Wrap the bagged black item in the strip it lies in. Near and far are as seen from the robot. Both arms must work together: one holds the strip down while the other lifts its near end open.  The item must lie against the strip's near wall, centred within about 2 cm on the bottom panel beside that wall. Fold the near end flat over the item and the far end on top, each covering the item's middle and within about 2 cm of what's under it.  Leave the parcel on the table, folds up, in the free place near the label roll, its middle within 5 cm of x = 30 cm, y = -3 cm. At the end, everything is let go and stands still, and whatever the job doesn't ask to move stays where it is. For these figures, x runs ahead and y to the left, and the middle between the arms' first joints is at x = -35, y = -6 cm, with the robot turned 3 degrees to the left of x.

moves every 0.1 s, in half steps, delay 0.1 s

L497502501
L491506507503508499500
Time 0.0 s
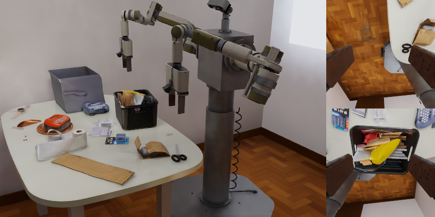C520 R450629779503600502467499594085 L515627604500600501464499593084

R501500496 L482512515503516499500
L473518522503524499500
L466524528503530497500
L460530535504534495500
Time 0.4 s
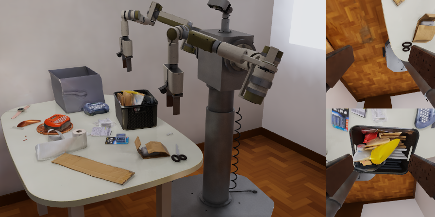C520 R450629779503600502467499594085 L510630608502600503480498598084

L455538541506540496500
L452546551508546496500
L450550556508548496500
L450556563508550494500
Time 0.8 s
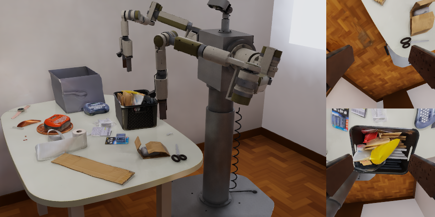C520 R450629779503600502467499594085 L500639617506600506514494599084

L452560570510554495500
L454566575511554498500
L456568580513554498500
L461570584513554498500
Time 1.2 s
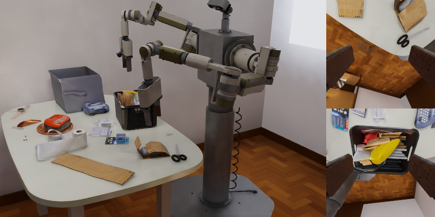C520 R450629779503600502467499594085 L491651629511599509547487587084

L467570586513554498500
L475570587513552498500
L480568586515548499500
L485562584515544499500
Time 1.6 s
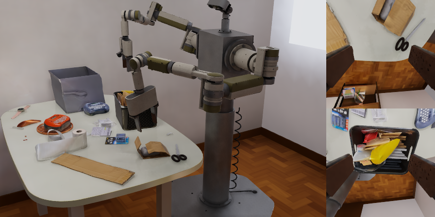C520 R450629779503600502467499594085 L484665646516598513577479560084

L489556579513540500500
L493552574512536502500
L497544563510530501500
L501534551509524499500
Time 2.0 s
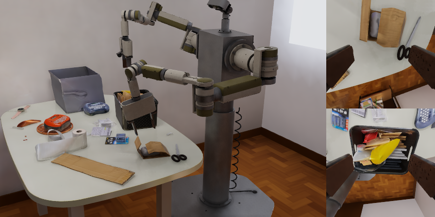C520 R450629779503600502467499594085 L481676661520597517591476533084

L501524539508518501500
L500514523506510502500
L500506511
L501502504
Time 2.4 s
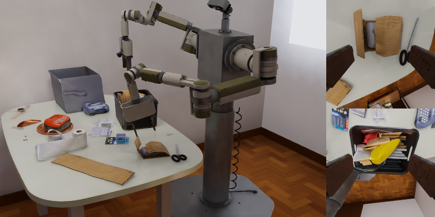C520 R450629779503600502467499594085 L481681667521596519594475522084

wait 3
R499502497
R500508489498506499500
R501518479496512499500
R502530471494516498500
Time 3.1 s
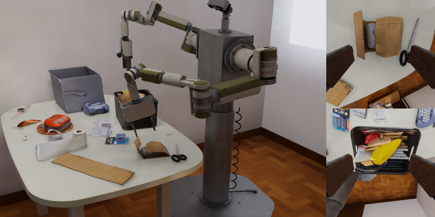C520 R450631777503600500471500596085 L481681668521596519594475522084

R503538461493520495500
R506546453493526495500
R509552444492530493500
R512558438491532490500
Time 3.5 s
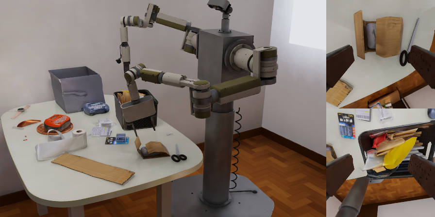C520 R451640767506600493490507599085 L481681668521596519594475522084

R515564433489536490500
R521568429490540488500
R526570427489542483500
R531570424488542481500
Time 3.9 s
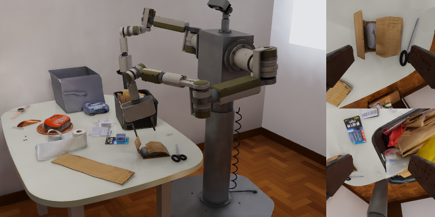C520 R454651754510598484518514597085 L481681668521596519594475522084

R536570424488544479500
R543568422489544477500
R547566421490544475500
R550564425490544473500
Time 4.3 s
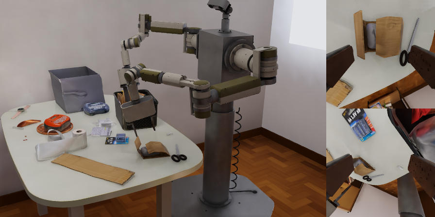C520 R461665737517594470552518584085 L481681668521596519594475522084

R554560426492544469500
R557554429492542469500
R558548434494540470500
R556544439494538468500
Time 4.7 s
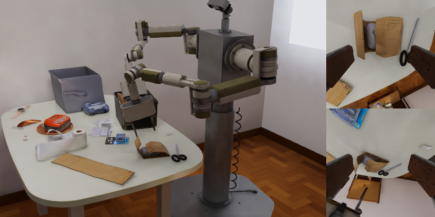C520 R472677721524587456580508560085 L481681668521596519594475522084

R555538441494534468500
R552532449496532469500
R548526454497528471500
R544522461497524473500
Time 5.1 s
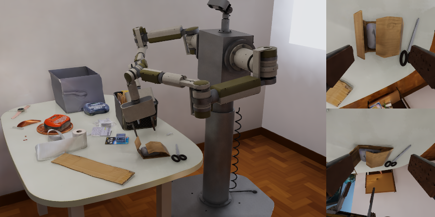C520 R484684707531578445593488535085 L481681668521596519594475522084

R537516467497520478500
R530512475500516483500
R521508482498512487500
R512506490498506493500
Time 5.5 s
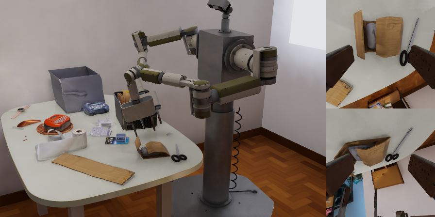C520 R490687701533572440594476523085 L481681668521596519594475522084

R505504498
hold
hold
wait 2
L498510506498502499479
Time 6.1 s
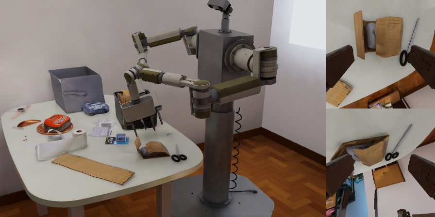C520 R490687701534572439594475523085 L481681668521596519594475522084

L495520513498504499479
L498514512501504498492
L499514510501504498477
L495520513500506500477
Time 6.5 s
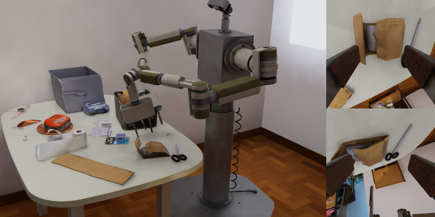C520 R490687701534572439594475523085 L480684670522596518595475519051

L498516512500504500491
L499516510500504500476
L495520513500506500477
L499514510500504500491
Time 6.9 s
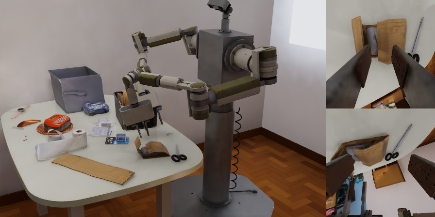C520 R490687701534572439594475523085 L479688672523596517595474515024

L498514512500504500476
L495520513500504500477
L499516510
R503512497500500500491 L499516504
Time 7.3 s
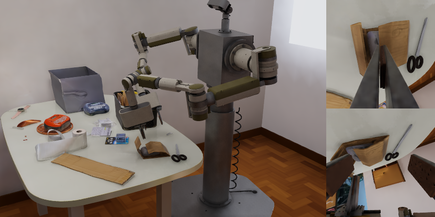C520 R490687701534572439594475523085 L479691674523596517596474513000

R506522496500502500491 L496522501
R508528494 L496526501
R507520498 L498520499
R507520498501500498490 L496520499
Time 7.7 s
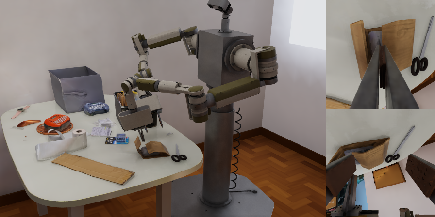C520 R491691700533572439594475522078 L478695674523596517596474513000

R506524496500500500490 L494522500
R508528494 L494524500
R508522496 L496518501
R505520498500500500490 L496518499
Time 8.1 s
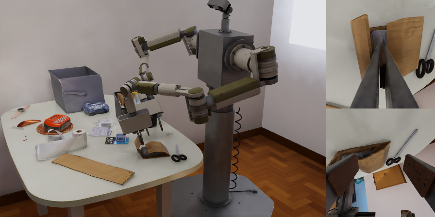C520 R493696699533572439594475522069 L477700674523596517596474513000

R506524496500502500490 L492522497
R508528494501502498495 L492526499
R508520496 L494518500
R505520498500500500490 L494516500
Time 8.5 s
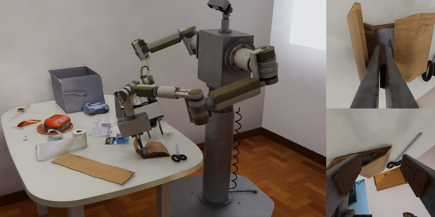C520 R494701699533572439594474521060 L475704674523596517596474513000

R505524498500500500490 L492520499
R508524496500500500495 L492520499
R506520496 L492518499
R505512498 L496510499
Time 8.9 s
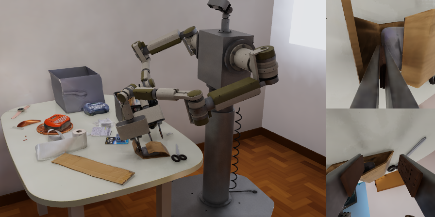C520 R495706698533572439594474520052 L473708673523596517596474513000

R503504499 L506506502
L511506504
L514508503
L512506502
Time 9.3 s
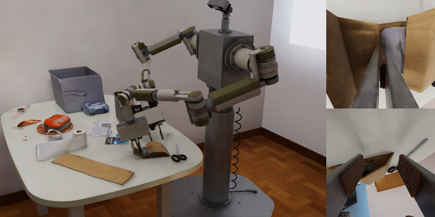C520 R495706698533572439594474520052 L475710674523596517596474513000

L510504501
L510502501
L510502501
L506502500
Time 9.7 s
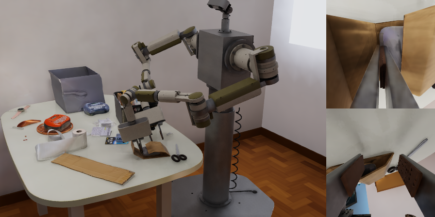C520 R495706698533572439594474520052 L476710674523596516596475513000

L506502500
L508502503
L508502503
L506502500
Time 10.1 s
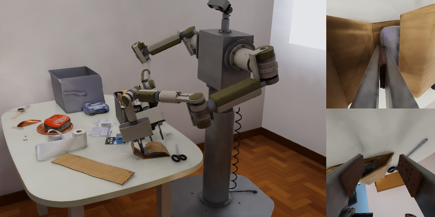C520 R495706698533572439594474520052 L477710674522596516596475513000

L506500500
L506500502
L506502502
L504502501
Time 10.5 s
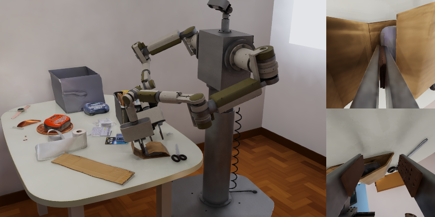C520 R495706698533572439594474520052 L478711675522596516596475513000

L503502499
L503504499
L502506501
L502506501
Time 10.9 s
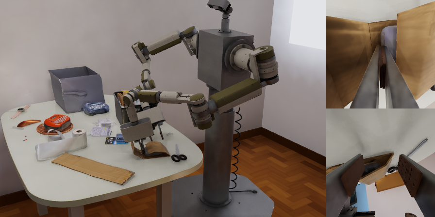C520 R495706698533572439594474520052 L478711674522596516596476513000

L502504501
L504506501
L500506500
L500506500
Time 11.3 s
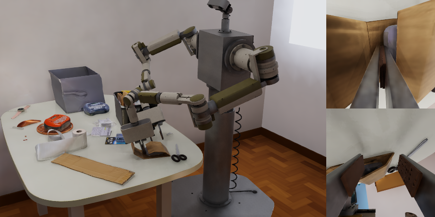C520 R495706698533572439594474520052 L479712675523596516596475513000

hold
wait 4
R501504490 L502500501500502500507
R504508478500498500500
R504506482
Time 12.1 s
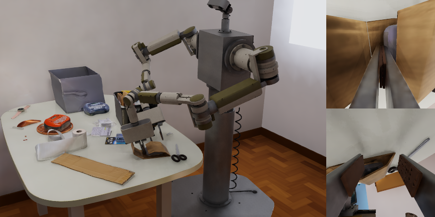C520 R495707695533572439594475521052 L479712675523596516596475513000

R502506482
R504508478500498500500
R504504482
R508492494
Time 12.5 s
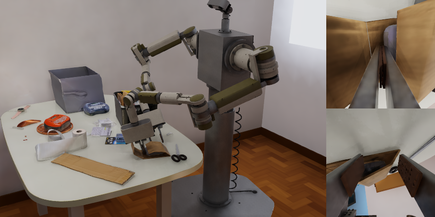C520 R496708692534572439594475522052 L479712675523596516596475513000

R512480502
R511480504
R512480502500498500495
R514480503500500500495
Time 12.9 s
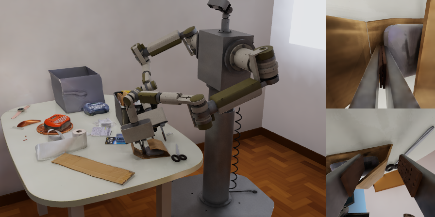C520 R499705692535572440594474523049 L479712675523596516596475513000

R512484502500500500494
R513486505500500500494
R518484504500500500494
R513490505500500500494
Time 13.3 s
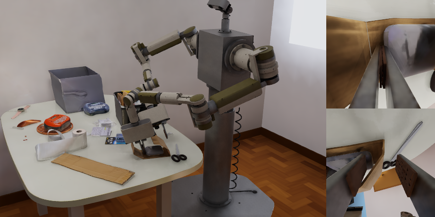C520 R503701692535572439594474523043 L479712675523596516596475513000

R515492505500500500494
R521490506500500500494
R518492504500500500494
R516494504500500500494
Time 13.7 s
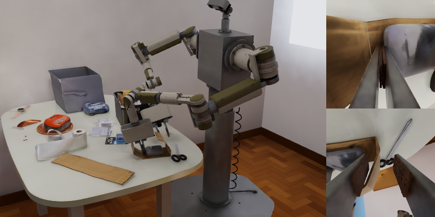C520 R505699693534572439594475523036 L479712675523596516596475513000

R521496506500500500494
R527498508500500500494
R527500508500500500494
R518500504
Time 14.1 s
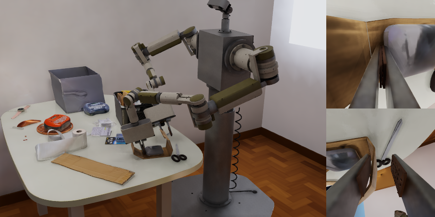C520 R510698694534572439594475524028 L479712675523596516596475513000

R505506493501500498494
R495510483501500498495
R492512480500502500494
R495512479500500500494
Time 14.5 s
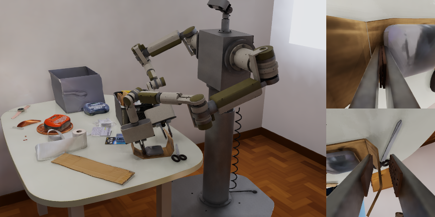C520 R510700692534572439594475523022 L479712675523596516596475513000

R498508489500500500494
R499502496500500500494
R500500500500500500494
R500500500500500500494
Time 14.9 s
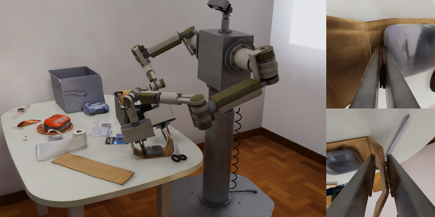C520 R509701691534572439594475523016 L479712675523596516596475513000

R500500500500500500495
R500500500500500500495
R500500500500500500495
R500500500500500500495
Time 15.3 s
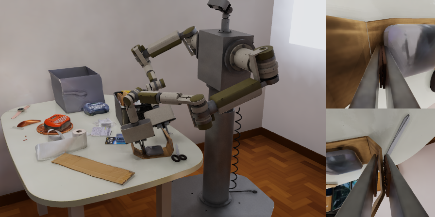C520 R509701691534572439594475523004 L479712675523596516596475513000

hold
hold
hold
hold
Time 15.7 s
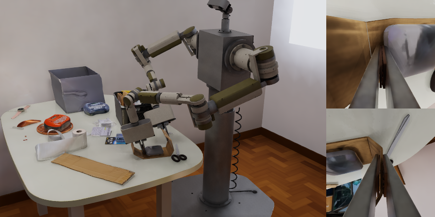C520 R509701691534572439594474522003 L479712675523596516596475513000

R500500500500500500507 L500492500
L500484500
L511490504
L521496506
L528500506
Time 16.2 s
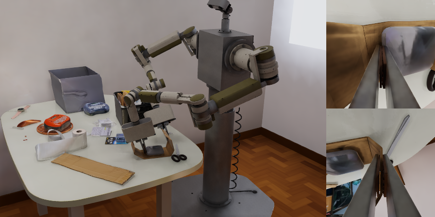C520 R509702691534572440594475522003 L481711675523596516596475512000

L528500504
L528500504
L528500506
L510490501
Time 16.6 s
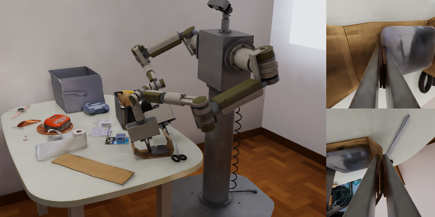C520 R509702691534572440594475522003 L487711677523596516596475512000

L491480495
L486476497
L486476497
L486474497
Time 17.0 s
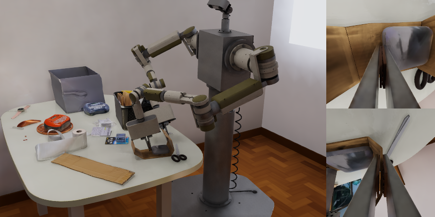C520 R509702691534572440594475522003 L486707676523596516596475513000

L490482499
L488482498501498504514
L485478495500498506509
L486476493497498508500
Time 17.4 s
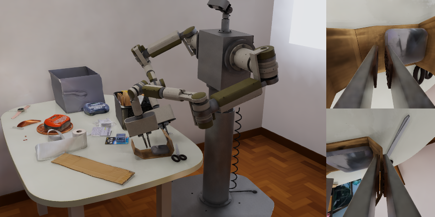C520 R509702691534572440594475522003 L484703676522596516596476513009

L489482496498498506500
L487484495500498506505
L481482493499496508505
L482480491499496508500
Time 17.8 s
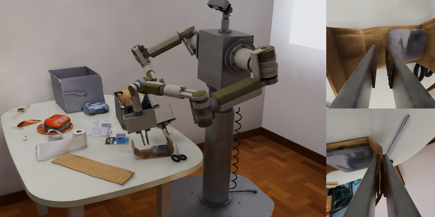C520 R509702691534572440594475522003 L480698675516597516597482515013

L487484493498498506500
L486488493498498506508
L479486493499498508508
L479486493499498508500
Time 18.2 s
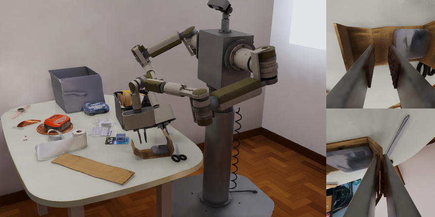C520 R509702691534572440594475522003 L477695673510598515598487517021

L484488492498498506500
L484492492498498506507
L483494494498498506507
L485494495499498504500
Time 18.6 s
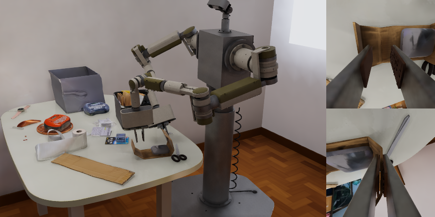C520 R509702691534572440594475522003 L473693672506599514598492518027

L487494493501498504500
L487496493
L489496494499498504500
L492498497
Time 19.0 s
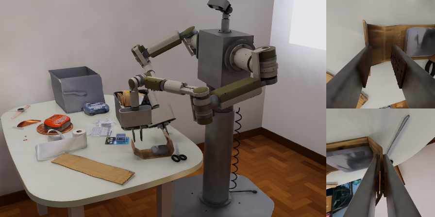C520 R509702691534572440594475522003 L471692670503599514598494520027

L492498497499498502508
L491498497499498502508
L492498497
L492500497499500502500
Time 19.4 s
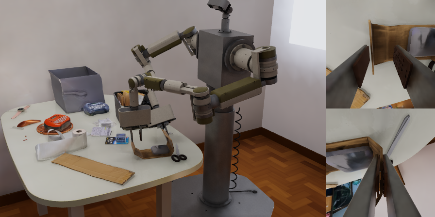C520 R509702691534572440594475522003 L469692670502599514598496520035

L492500497
L495498496499498502500
L494498498
L494500498
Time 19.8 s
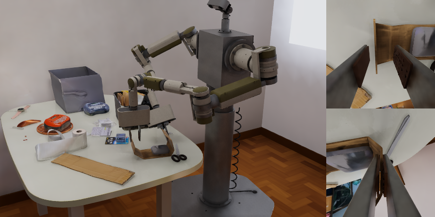C520 R509702691534572440594475522003 L468692669500599513598497521035

L496500499501500503500
L496500499
L497500497
L494500498499500502500
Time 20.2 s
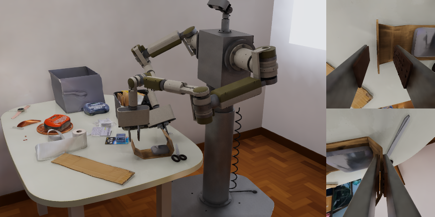C520 R509702691534572440594475522003 L467692669499599514598498521035

L496498499
L496498499
L494500498499498502500
L496500499
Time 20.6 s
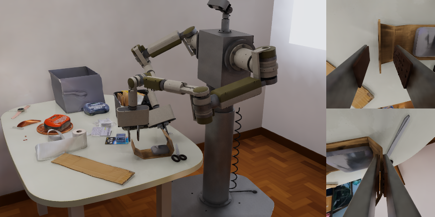C520 R509702691534572440594475522003 L466692669498599513598500521035

L497500497
hold
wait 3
L500512500500500500495
L500524500500500500495
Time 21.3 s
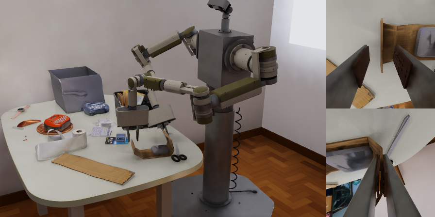C520 R509702691534572440594475522003 L465692668497599513598500522034

L502528501500500500495
L502524501
L502526501500500500494
L502528501500500500495
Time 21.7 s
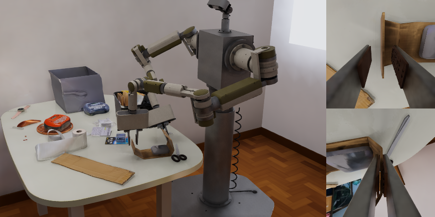C520 R509702691534572440594475522003 L465697668497599513598500522027

L502528501500500500494
L499524502500500500494
L500514500500500500494
L502504501500500500494
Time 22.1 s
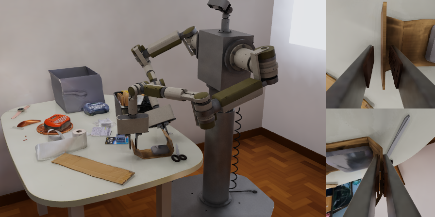C520 R509702691534572440594475522003 L465702668496599513597501522019

L500500500500500500494
L500500500500500500494
L500500500500500500494
L500500500500500500495
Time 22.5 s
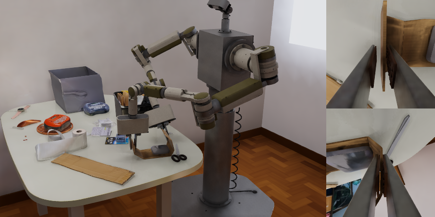C520 R509702691534572440594475522003 L465702668496599513597501522011

L500500500500500500495
L500500500500500500495
L500500500500500500495
hold
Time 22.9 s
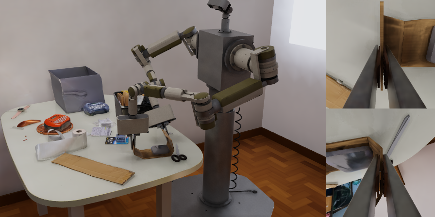C520 R509702691534572440594475522003 L465702668496599513597501522002

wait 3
L506488502500500500507
L510478501
L512474502
L508478501
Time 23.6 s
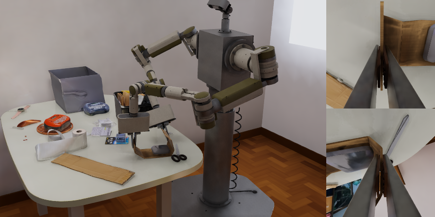C520 R509702691534572440594474522003 L466700669496599513598501522002

L512480502
L516478504
L516478504
L512482502
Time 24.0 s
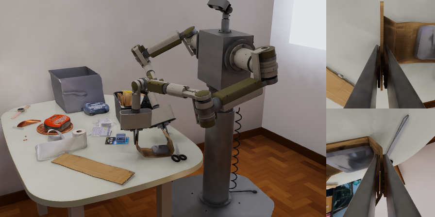C520 R509702691534572440594474522003 L469695669496599513598501522002

L516484504
L520482505
L522482504
L518486502
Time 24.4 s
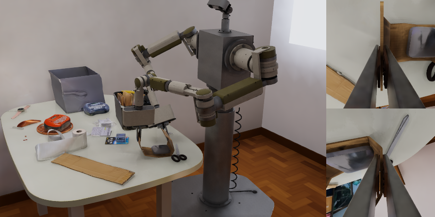C520 R509702691534572440594474522003 L473691670496599513597501522002

L518488504
L521488506
L526488505
L522490504
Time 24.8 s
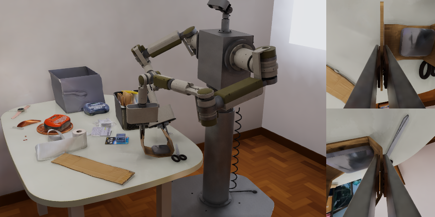C520 R509702691534572440594474522003 L478689671496599513597501523002

L520494503
L520496503
L520496503
L518496504
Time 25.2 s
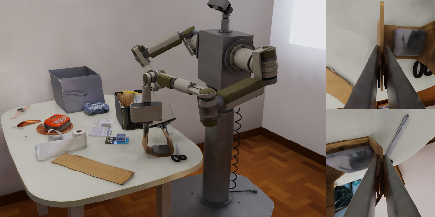C520 R509702691534572440594474522003 L482687672496599513597501523002

L516498504
L510500501
R500488500 L504488499
R500476500 L502476501
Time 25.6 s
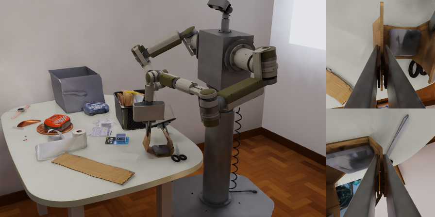C520 R510701691534572440594474522003 L484687673496599513597500523002

R500470500 L500470500
R500472500 L498470499
R500472500 L498472499
R498484499 L500484500
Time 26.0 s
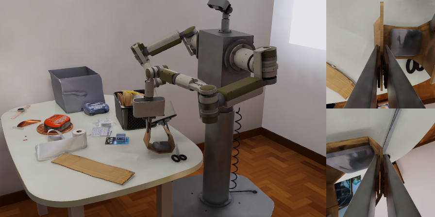C520 R510695691535572440594474522003 L484680673496599513597501523002

R498496499 L500496500
hold
hold
R496488501 L494488500
R491478501 L489478500499502502500
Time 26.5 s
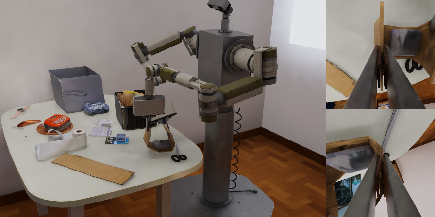C520 R510694691535572440594474522003 L484679673496599513597501523002

R487474500 L489474500
R487472500 L489474500499500504500
R490480499 L492480499
R484486498499500504500 L485486499499500504500
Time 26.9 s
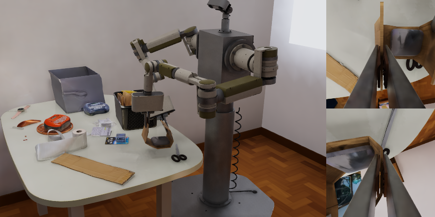C520 R508688690535572439594474523003 L482674672494599512597503523002

R477488498 L477488498
R473488499 L475488499500500506500
R473486499 L475486499499500508500
R479488499499500502500 L481490500
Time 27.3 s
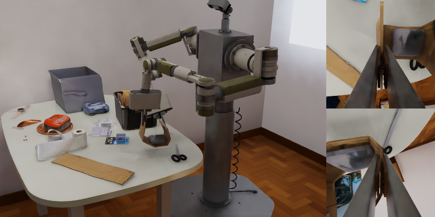C520 R504686690534572439594475523003 L478672672491599512597506523002

R477494498 L479496499499502504500
R473500499501500503500 L475500499498502506500
R470500500 L473500499498500506500
R471500498499500504500 L473500499498500506500
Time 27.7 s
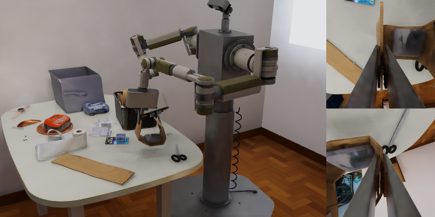C520 R498685690533573439594477523003 L472670672487599511597510523002

R471500498 L470500500498502506500
R475500499 L475500499500502506500
R475498499 L477500500500500506500
R473498499499500502500 L475502499498500506500
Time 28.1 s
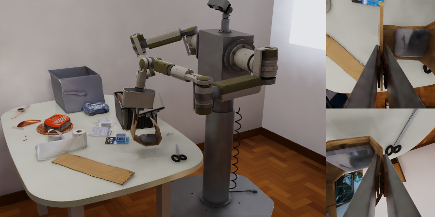C520 R493685690532573439595478523003 L467670672483598510596514522002

R471500498 L473502499498500506500
R471500498499500502500 L473500499498500506500
R471500498 L473500499497500508500
R473500499499500502500 L475500499498502506500
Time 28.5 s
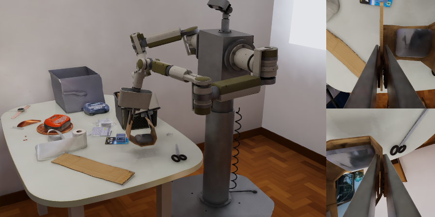C520 R486685690531573439595479523003 L460670672477597509595520522002

R473500499 L477500500498502506500
R473500499499500502500 L473500499500500506500
R471500498501500504500 L473502499500500506500
R470500500 L473502499498500506500
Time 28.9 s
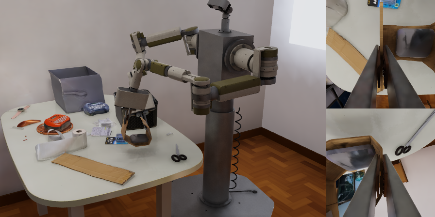C520 R481685690530573438595481523003 L456670672474596508595524522002

R471498498 L473500499498500506500
R475500499 L475500499498502506500
R475500499499502502500 L475502499498502506500
R473500499 L475502499498500506500
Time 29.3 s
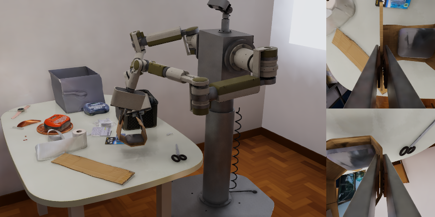C520 R475685690528573438596482523003 L449670672469595507593529521002

R471500498 L473500499498500506500
R471500498499500502500 L473500499498500506500
R471500498 L473500499497500508500
R475500499 L475502499498500506500
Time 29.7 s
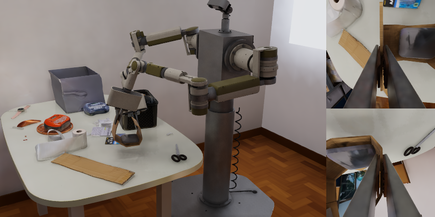C520 R468685690527574438596484524003 L443670671465593506592534522002

R473498499499502502500 L475502499500502506500
R471498498 L473500499500502506500
R471500498 L474500497498500506500
R473500499499500502500 L473500499498500506500
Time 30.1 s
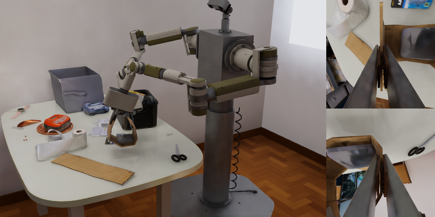C520 R463685689526574438596486524003 L438670671460592505590538521002

R471500498 L473502499498500506500
R475500498 L477502498498500506500
R475500498499502502500 L477502500498500506500
R473500499 L473500499498500506500
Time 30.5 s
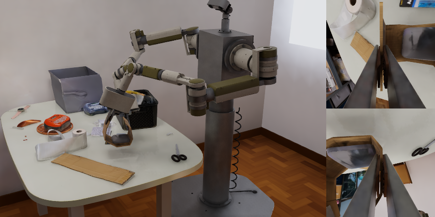C520 R457685689525574437596487524003 L432670671456590504588542520002

R470500500499500502500 L471500498498500506500
R471498498 L473500499498500506500
R471500498 L473502499498500506500
R473500499501500503500 L477502500498500506500
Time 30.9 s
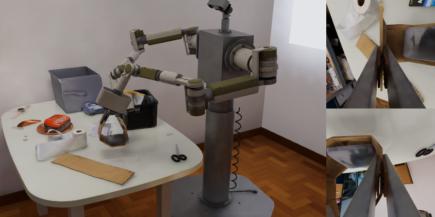C520 R451685689525574437596488524003 L426670671453588503587546520002

R475504499 L477506498498500506500
R475508498 L475512498500500506500
R475512498499502502500 L475514498498502506500
R475514498 L477514498498500506500
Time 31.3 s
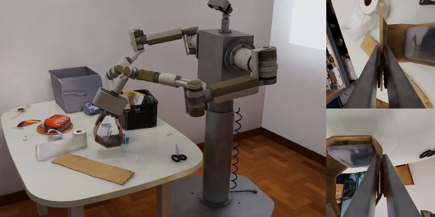C520 R446686689523574437597490524003 L422672671449586503585550520002

R481510500 L481510500
R485516499 L487516500
R490522499 L489522500499500502500
R492522499 L491524501
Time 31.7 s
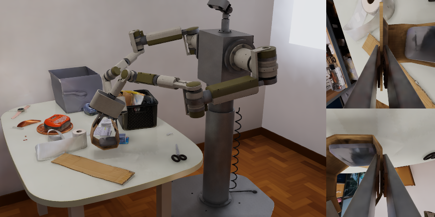C520 R442690688522574437597492524003 L418675671447585502583552520002

R492520499 L494522500499500502500
R494518500 L494518500
R496516501 L494516498
R498516499 L496516499
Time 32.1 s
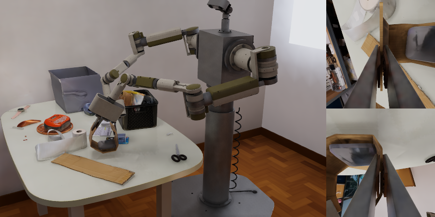C520 R440693688522574437597491524003 L416679671446584502583553519002

R500514500 L500514500
R500514500 L500514500
R500512500 L500512500
R500510500 L500512500
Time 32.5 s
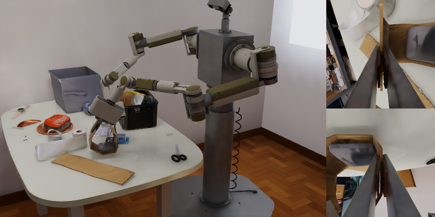C520 R440696688523574437597491524003 L416682671446584502583553519002

R500510500 L500510500
R500510500 L500508500
R500508500 L501508498
R500506500 L501508498
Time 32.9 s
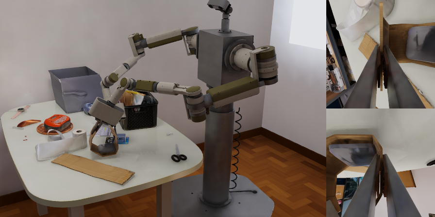C520 R440698688523574437597491524003 L416684671446584502583553519002

R500506500 L500506500
R500506500 L500506500
R500506500 L500506500
R500506500 L500506500
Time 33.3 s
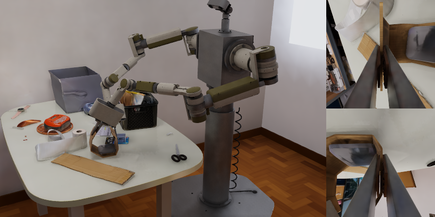C520 R441699688523574437597491524003 L416685671446584502583553519002

R500506500 L500504500
R502506501 L501504498
R502506501 L501506498
R500506500 L500506500
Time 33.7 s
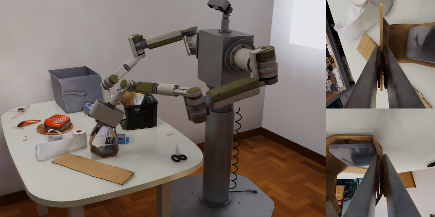C520 R441700689523574437597491524003 L416686671446584502583553519002

R501504498 L500504500
R500504500 L500504500
R500506500 L500506500
R500506500 L500506500
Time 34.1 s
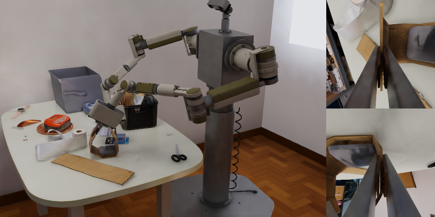C520 R441701688523574437597490524003 L416687671446584502583553519002

hold
hold
hold
hold
R500500500499500502514
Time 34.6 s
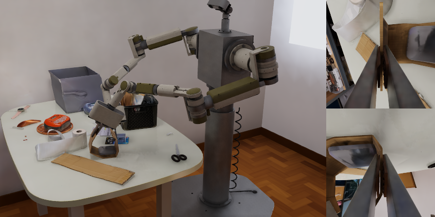C520 R441701688523574437597490524003 L416687671446584502583553519002

R500500500499500502512
hold
hold
hold
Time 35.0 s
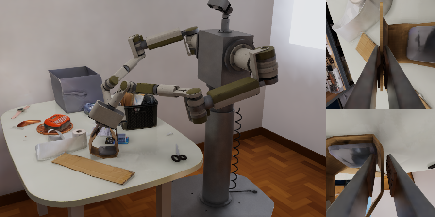C520 R441701688522574437597492524016 L416687670446584502583553519002

hold
R497492509
R495486520
R491484524
R491484524
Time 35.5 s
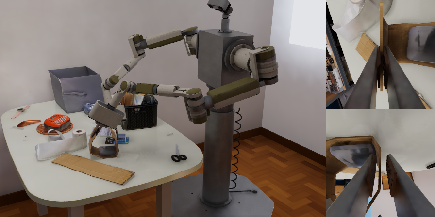C520 R441700691523574437597492525016 L416687670446584502583553519002

R492484523
R492484523
R492484523
R492484523
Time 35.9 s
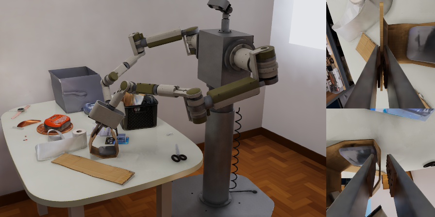C520 R439697696523574437597491524016 L416687670446584502583553519002

R498482518501500503495
R503476514501500504495
R504482508
R502482501501500504500
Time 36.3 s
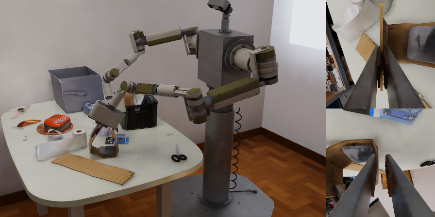C520 R440693698522575437597493525012 L416687670446584502583553519002

R507478492502500507500
R507482492
R507486487501500504495
R507484481502500505495
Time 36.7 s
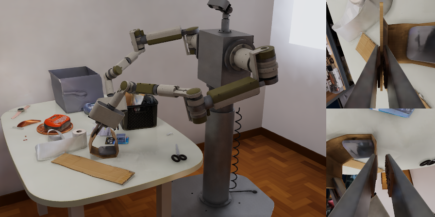C520 R441689697518576438597496524007 L416687670446584502583553519002

R507486486501500504495
R505490480501500504500
R506494477502500505500
R505496480
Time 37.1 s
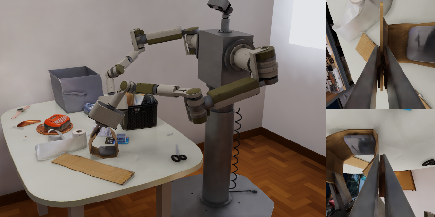C520 R441687694515578439597499523000 L416687670446584502583553519002

R502498482501498504500
R501500475501500504500
R500500481
R498502482501500504500
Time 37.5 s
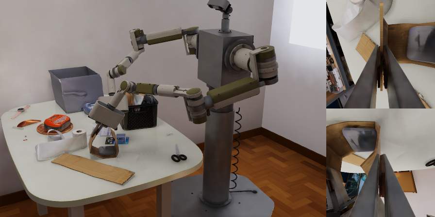C520 R442687689514578439597502524000 L416687670446584502583553519002

R494506476502500507500
R498506482
R490504488499498504500
R478506490501500504500
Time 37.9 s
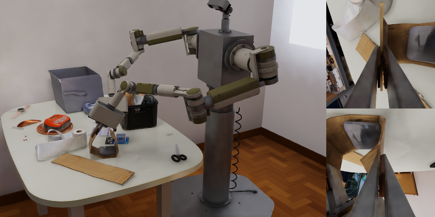C520 R439687686511579440597505524000 L416687670446584502583553519002

R474508489501500504500
R481506489
R479510493501500504500
R479512494500500506500
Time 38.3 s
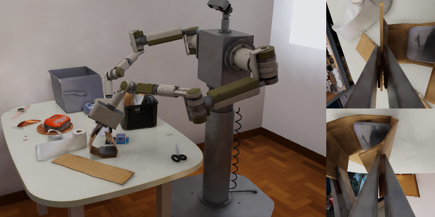C520 R435689684508579440597508524000 L416687670446584502583553519002

R477514494500500506500
R485510495
R487512495501500504500
R482516496500500506500
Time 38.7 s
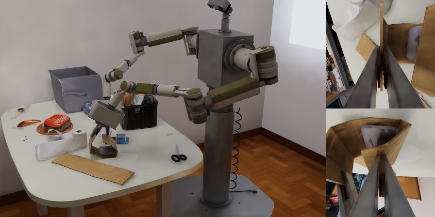C520 R431692683505580440596512524000 L416687670446584502583553519002

R480520495500500506500
R489512496
R491512497501500504500
R486518497
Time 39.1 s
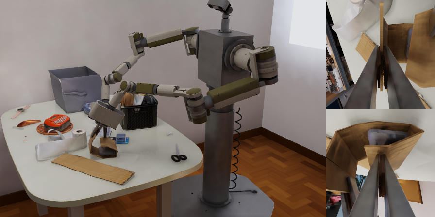C520 R427695682502580440596515524000 L416687670446584502583553519002

R486520497501500504500
R487522495500502506500
R491524495499500508500
R492522497
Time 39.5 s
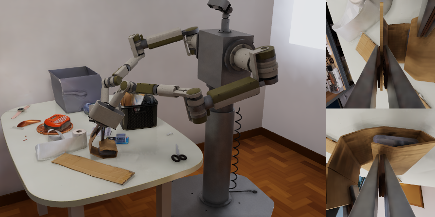C520 R425698682499580440595519524000 L416687670446584502583553519002

R494522498501500504500
R494526498500500506500
R498522499500500506500
R502512501 L512500502
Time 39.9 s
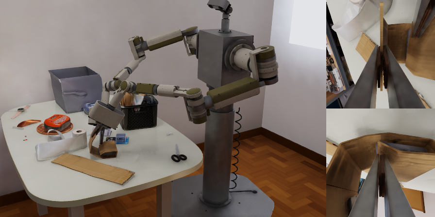C520 R422703681494579439594525524000 L416687670446584502583553519002

R502504501 L521502506
L525502507
L525502507
R499492508 L518502504
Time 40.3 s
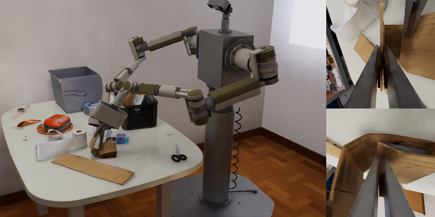C520 R422703681494579439594526524000 L421688672446584501583553520002

R499482515 L512502502
R499476515 L508502503
R494480521 L508502503
R496484524 L508504503
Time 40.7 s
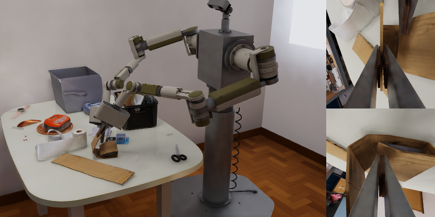C520 R423700684495580440594525524000 L423688672446584501583553519002

R498486525 L508502503
R498490516 L506502502
R498492516 L504502501
R498490523 L506502502
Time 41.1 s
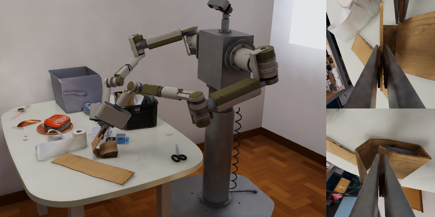C520 R423698687495580440594525524000 L424688673446584501583553519002

R497488526 L508502503
R496492518 L506500502
R499494510500500500508 L514502503
R502494507500500500508 L523508506
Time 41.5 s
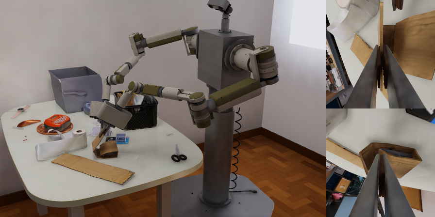C520 R423697692495580440594524524003 L426689673446584501583553519002

R502496505500500500506 L517506506
R502496505500500500509 L517508506
R502494507500500500508 L521510506
R502496507 L518508504
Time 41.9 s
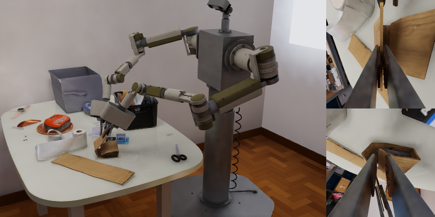C520 R424696693495580440594524524014 L430690674446584501583553519002

R502496507500502500507 L515512505
R502494507500500500507 L519516507
R501496504 L515512505
R501494504500500500508 L509516503
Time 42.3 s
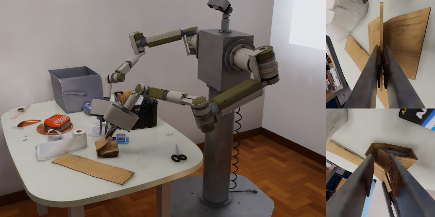C520 R424695694495580440594524524021 L433693675446584501583553519002

R504494508500500500508 L509524503
R502496507 L508518503
R502496507500500500507 L499518497
R502494505500500500507 L492524497
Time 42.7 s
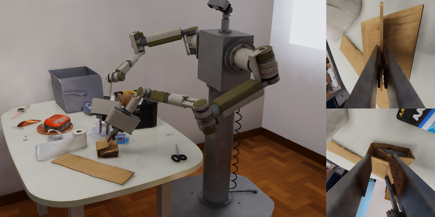C520 R424694695495580440594524524030 L434696676446584501583553519002

R501494504 L496518499
R502494505500502500508 L492516497
R504494508500502500508 L484518496
R502496507 L489514496
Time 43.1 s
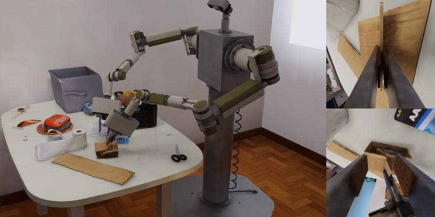C520 R425693697495580440594524524042 L432701675446584501583553519002

L496504499499500502514
L498500499499500502510
hold
hold
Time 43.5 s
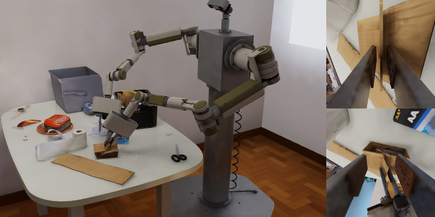C520 R425693697495580440594524524042 L431701674445584501582554519013

hold
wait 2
R499496504500500500521 L506490500
R499490510500500500521 L513480500
R499488515500500500506 L516478502
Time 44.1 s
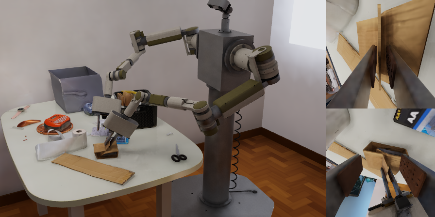C520 R425692698495580440594524524063 L433700675445584501582553519013

R499492508 L509486499
R499492508500500500521 L509486499
R498490512500500500521 L513480500
R497488514499500502506 L515476501
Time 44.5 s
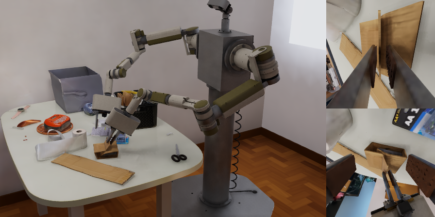C520 R425690700495580440594524524084 L435696675445584501582554519013

R499494508 L508484501
L494490498502500494495
L487488495502500488495
L480494495503500486495
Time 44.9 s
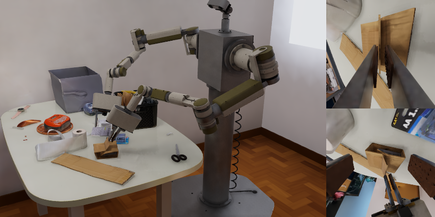C520 R425689701494580440594524524084 L436694675448586502584550519008

L480504497503500486495
L488504498502500494500
L495506502501500496500
L498516499
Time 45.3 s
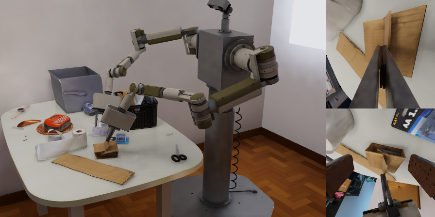C520 R425689701494580440594524524084 L433694674455589503588544520000

L498516499501500496500
L502514501
L502512501501500496500
L502512501
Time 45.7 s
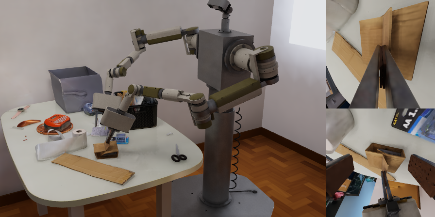C520 R425689701494580440594524524084 L432697674457590504589542520000

L502510501499500496500
L502510501
L501508503501500498500
L504508501
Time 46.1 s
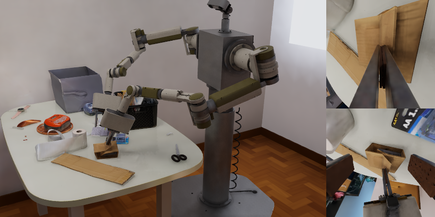C520 R425689701494580440594524524084 L433699674459591504590539520000

L504508499501500496500
L504508501
L502506501
hold
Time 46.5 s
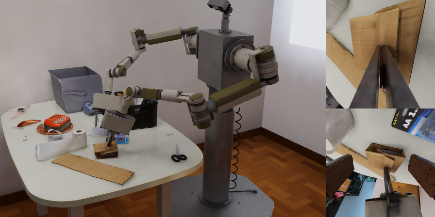C520 R425689701494580440594524524084 L433701674461592505590538521000

L502504501
L502504501501500498500
L503504499
L503504499
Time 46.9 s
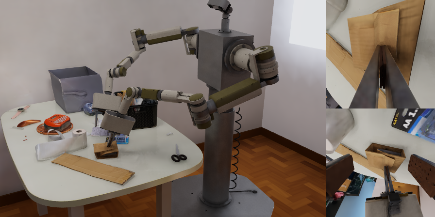C520 R425689701494580440594524524084 L434701674461592505590537521000

L504504501501500498500
L504504501
L502504501
L502504501499500497500
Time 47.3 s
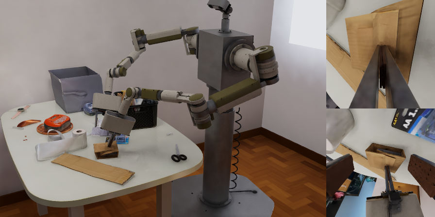C520 R425689701494580440594524524084 L434702674462592505591536521000

L504506501
L502504501
hold
hold
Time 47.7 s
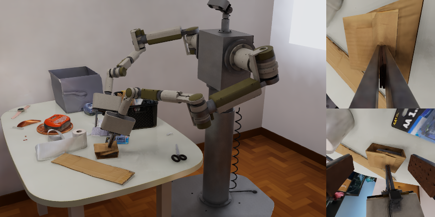C520 R425689701494580440594524524084 L434703674463593505591536521000

hold
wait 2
L500488500
L500476500
L500472500
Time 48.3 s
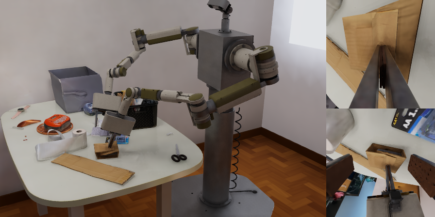C520 R425689701494580440594524524084 L435701675463593505591535521000

L498470499
L498470499
L498472499
L501472498500500500521
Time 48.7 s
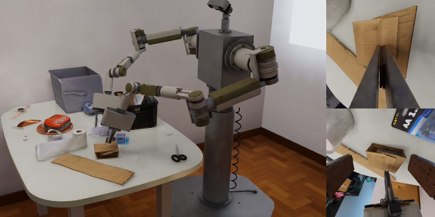C520 R425689701494580440594524524084 L435695675463593505591535521000

L503470497500500500521
L501478498500500500508
L501480498500500500521
L503476499500500500521
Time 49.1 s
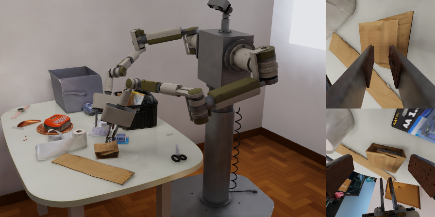C520 R425689701494580440594524524084 L436691674464593505592535521036

L501478496500500500506
L499478496500500500521
L501474498500500500521
L501478498500500500506
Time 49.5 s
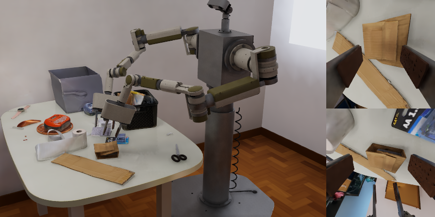C520 R425689701494580440594524524084 L436686674464593505592534521063

L501478498500500500521
L503474499500500500521
L501480498499500502506
L501492498
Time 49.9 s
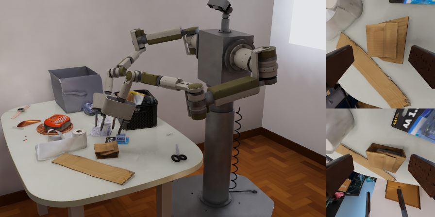C520 R425689701494580440594524524084 L436682674464593505592534521084

hold
hold
hold
hold
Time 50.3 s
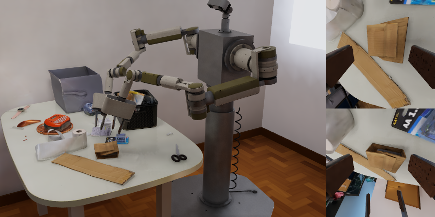C520 R425689701494580440594524524084 L437681674463593505591535521084

hold
hold
hold
hold
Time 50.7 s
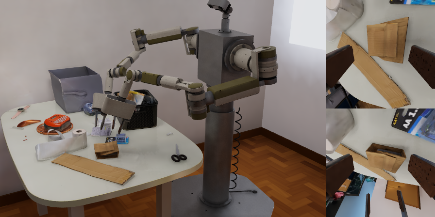C520 R425689701494580440594524524084 L437681674463593505591535521084

hold
hold
hold
hold
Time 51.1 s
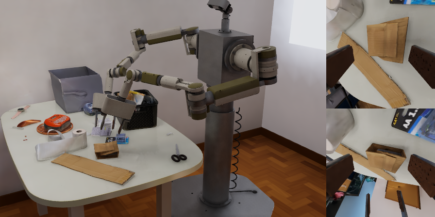C520 R425689701494580440594524524084 L437681674463593505591535521084

hold
hold
hold
hold
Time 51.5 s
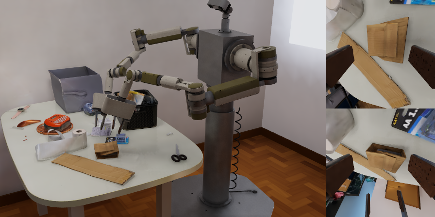C520 R425689701494580440594524524084 L437681674463593505591535521084

done
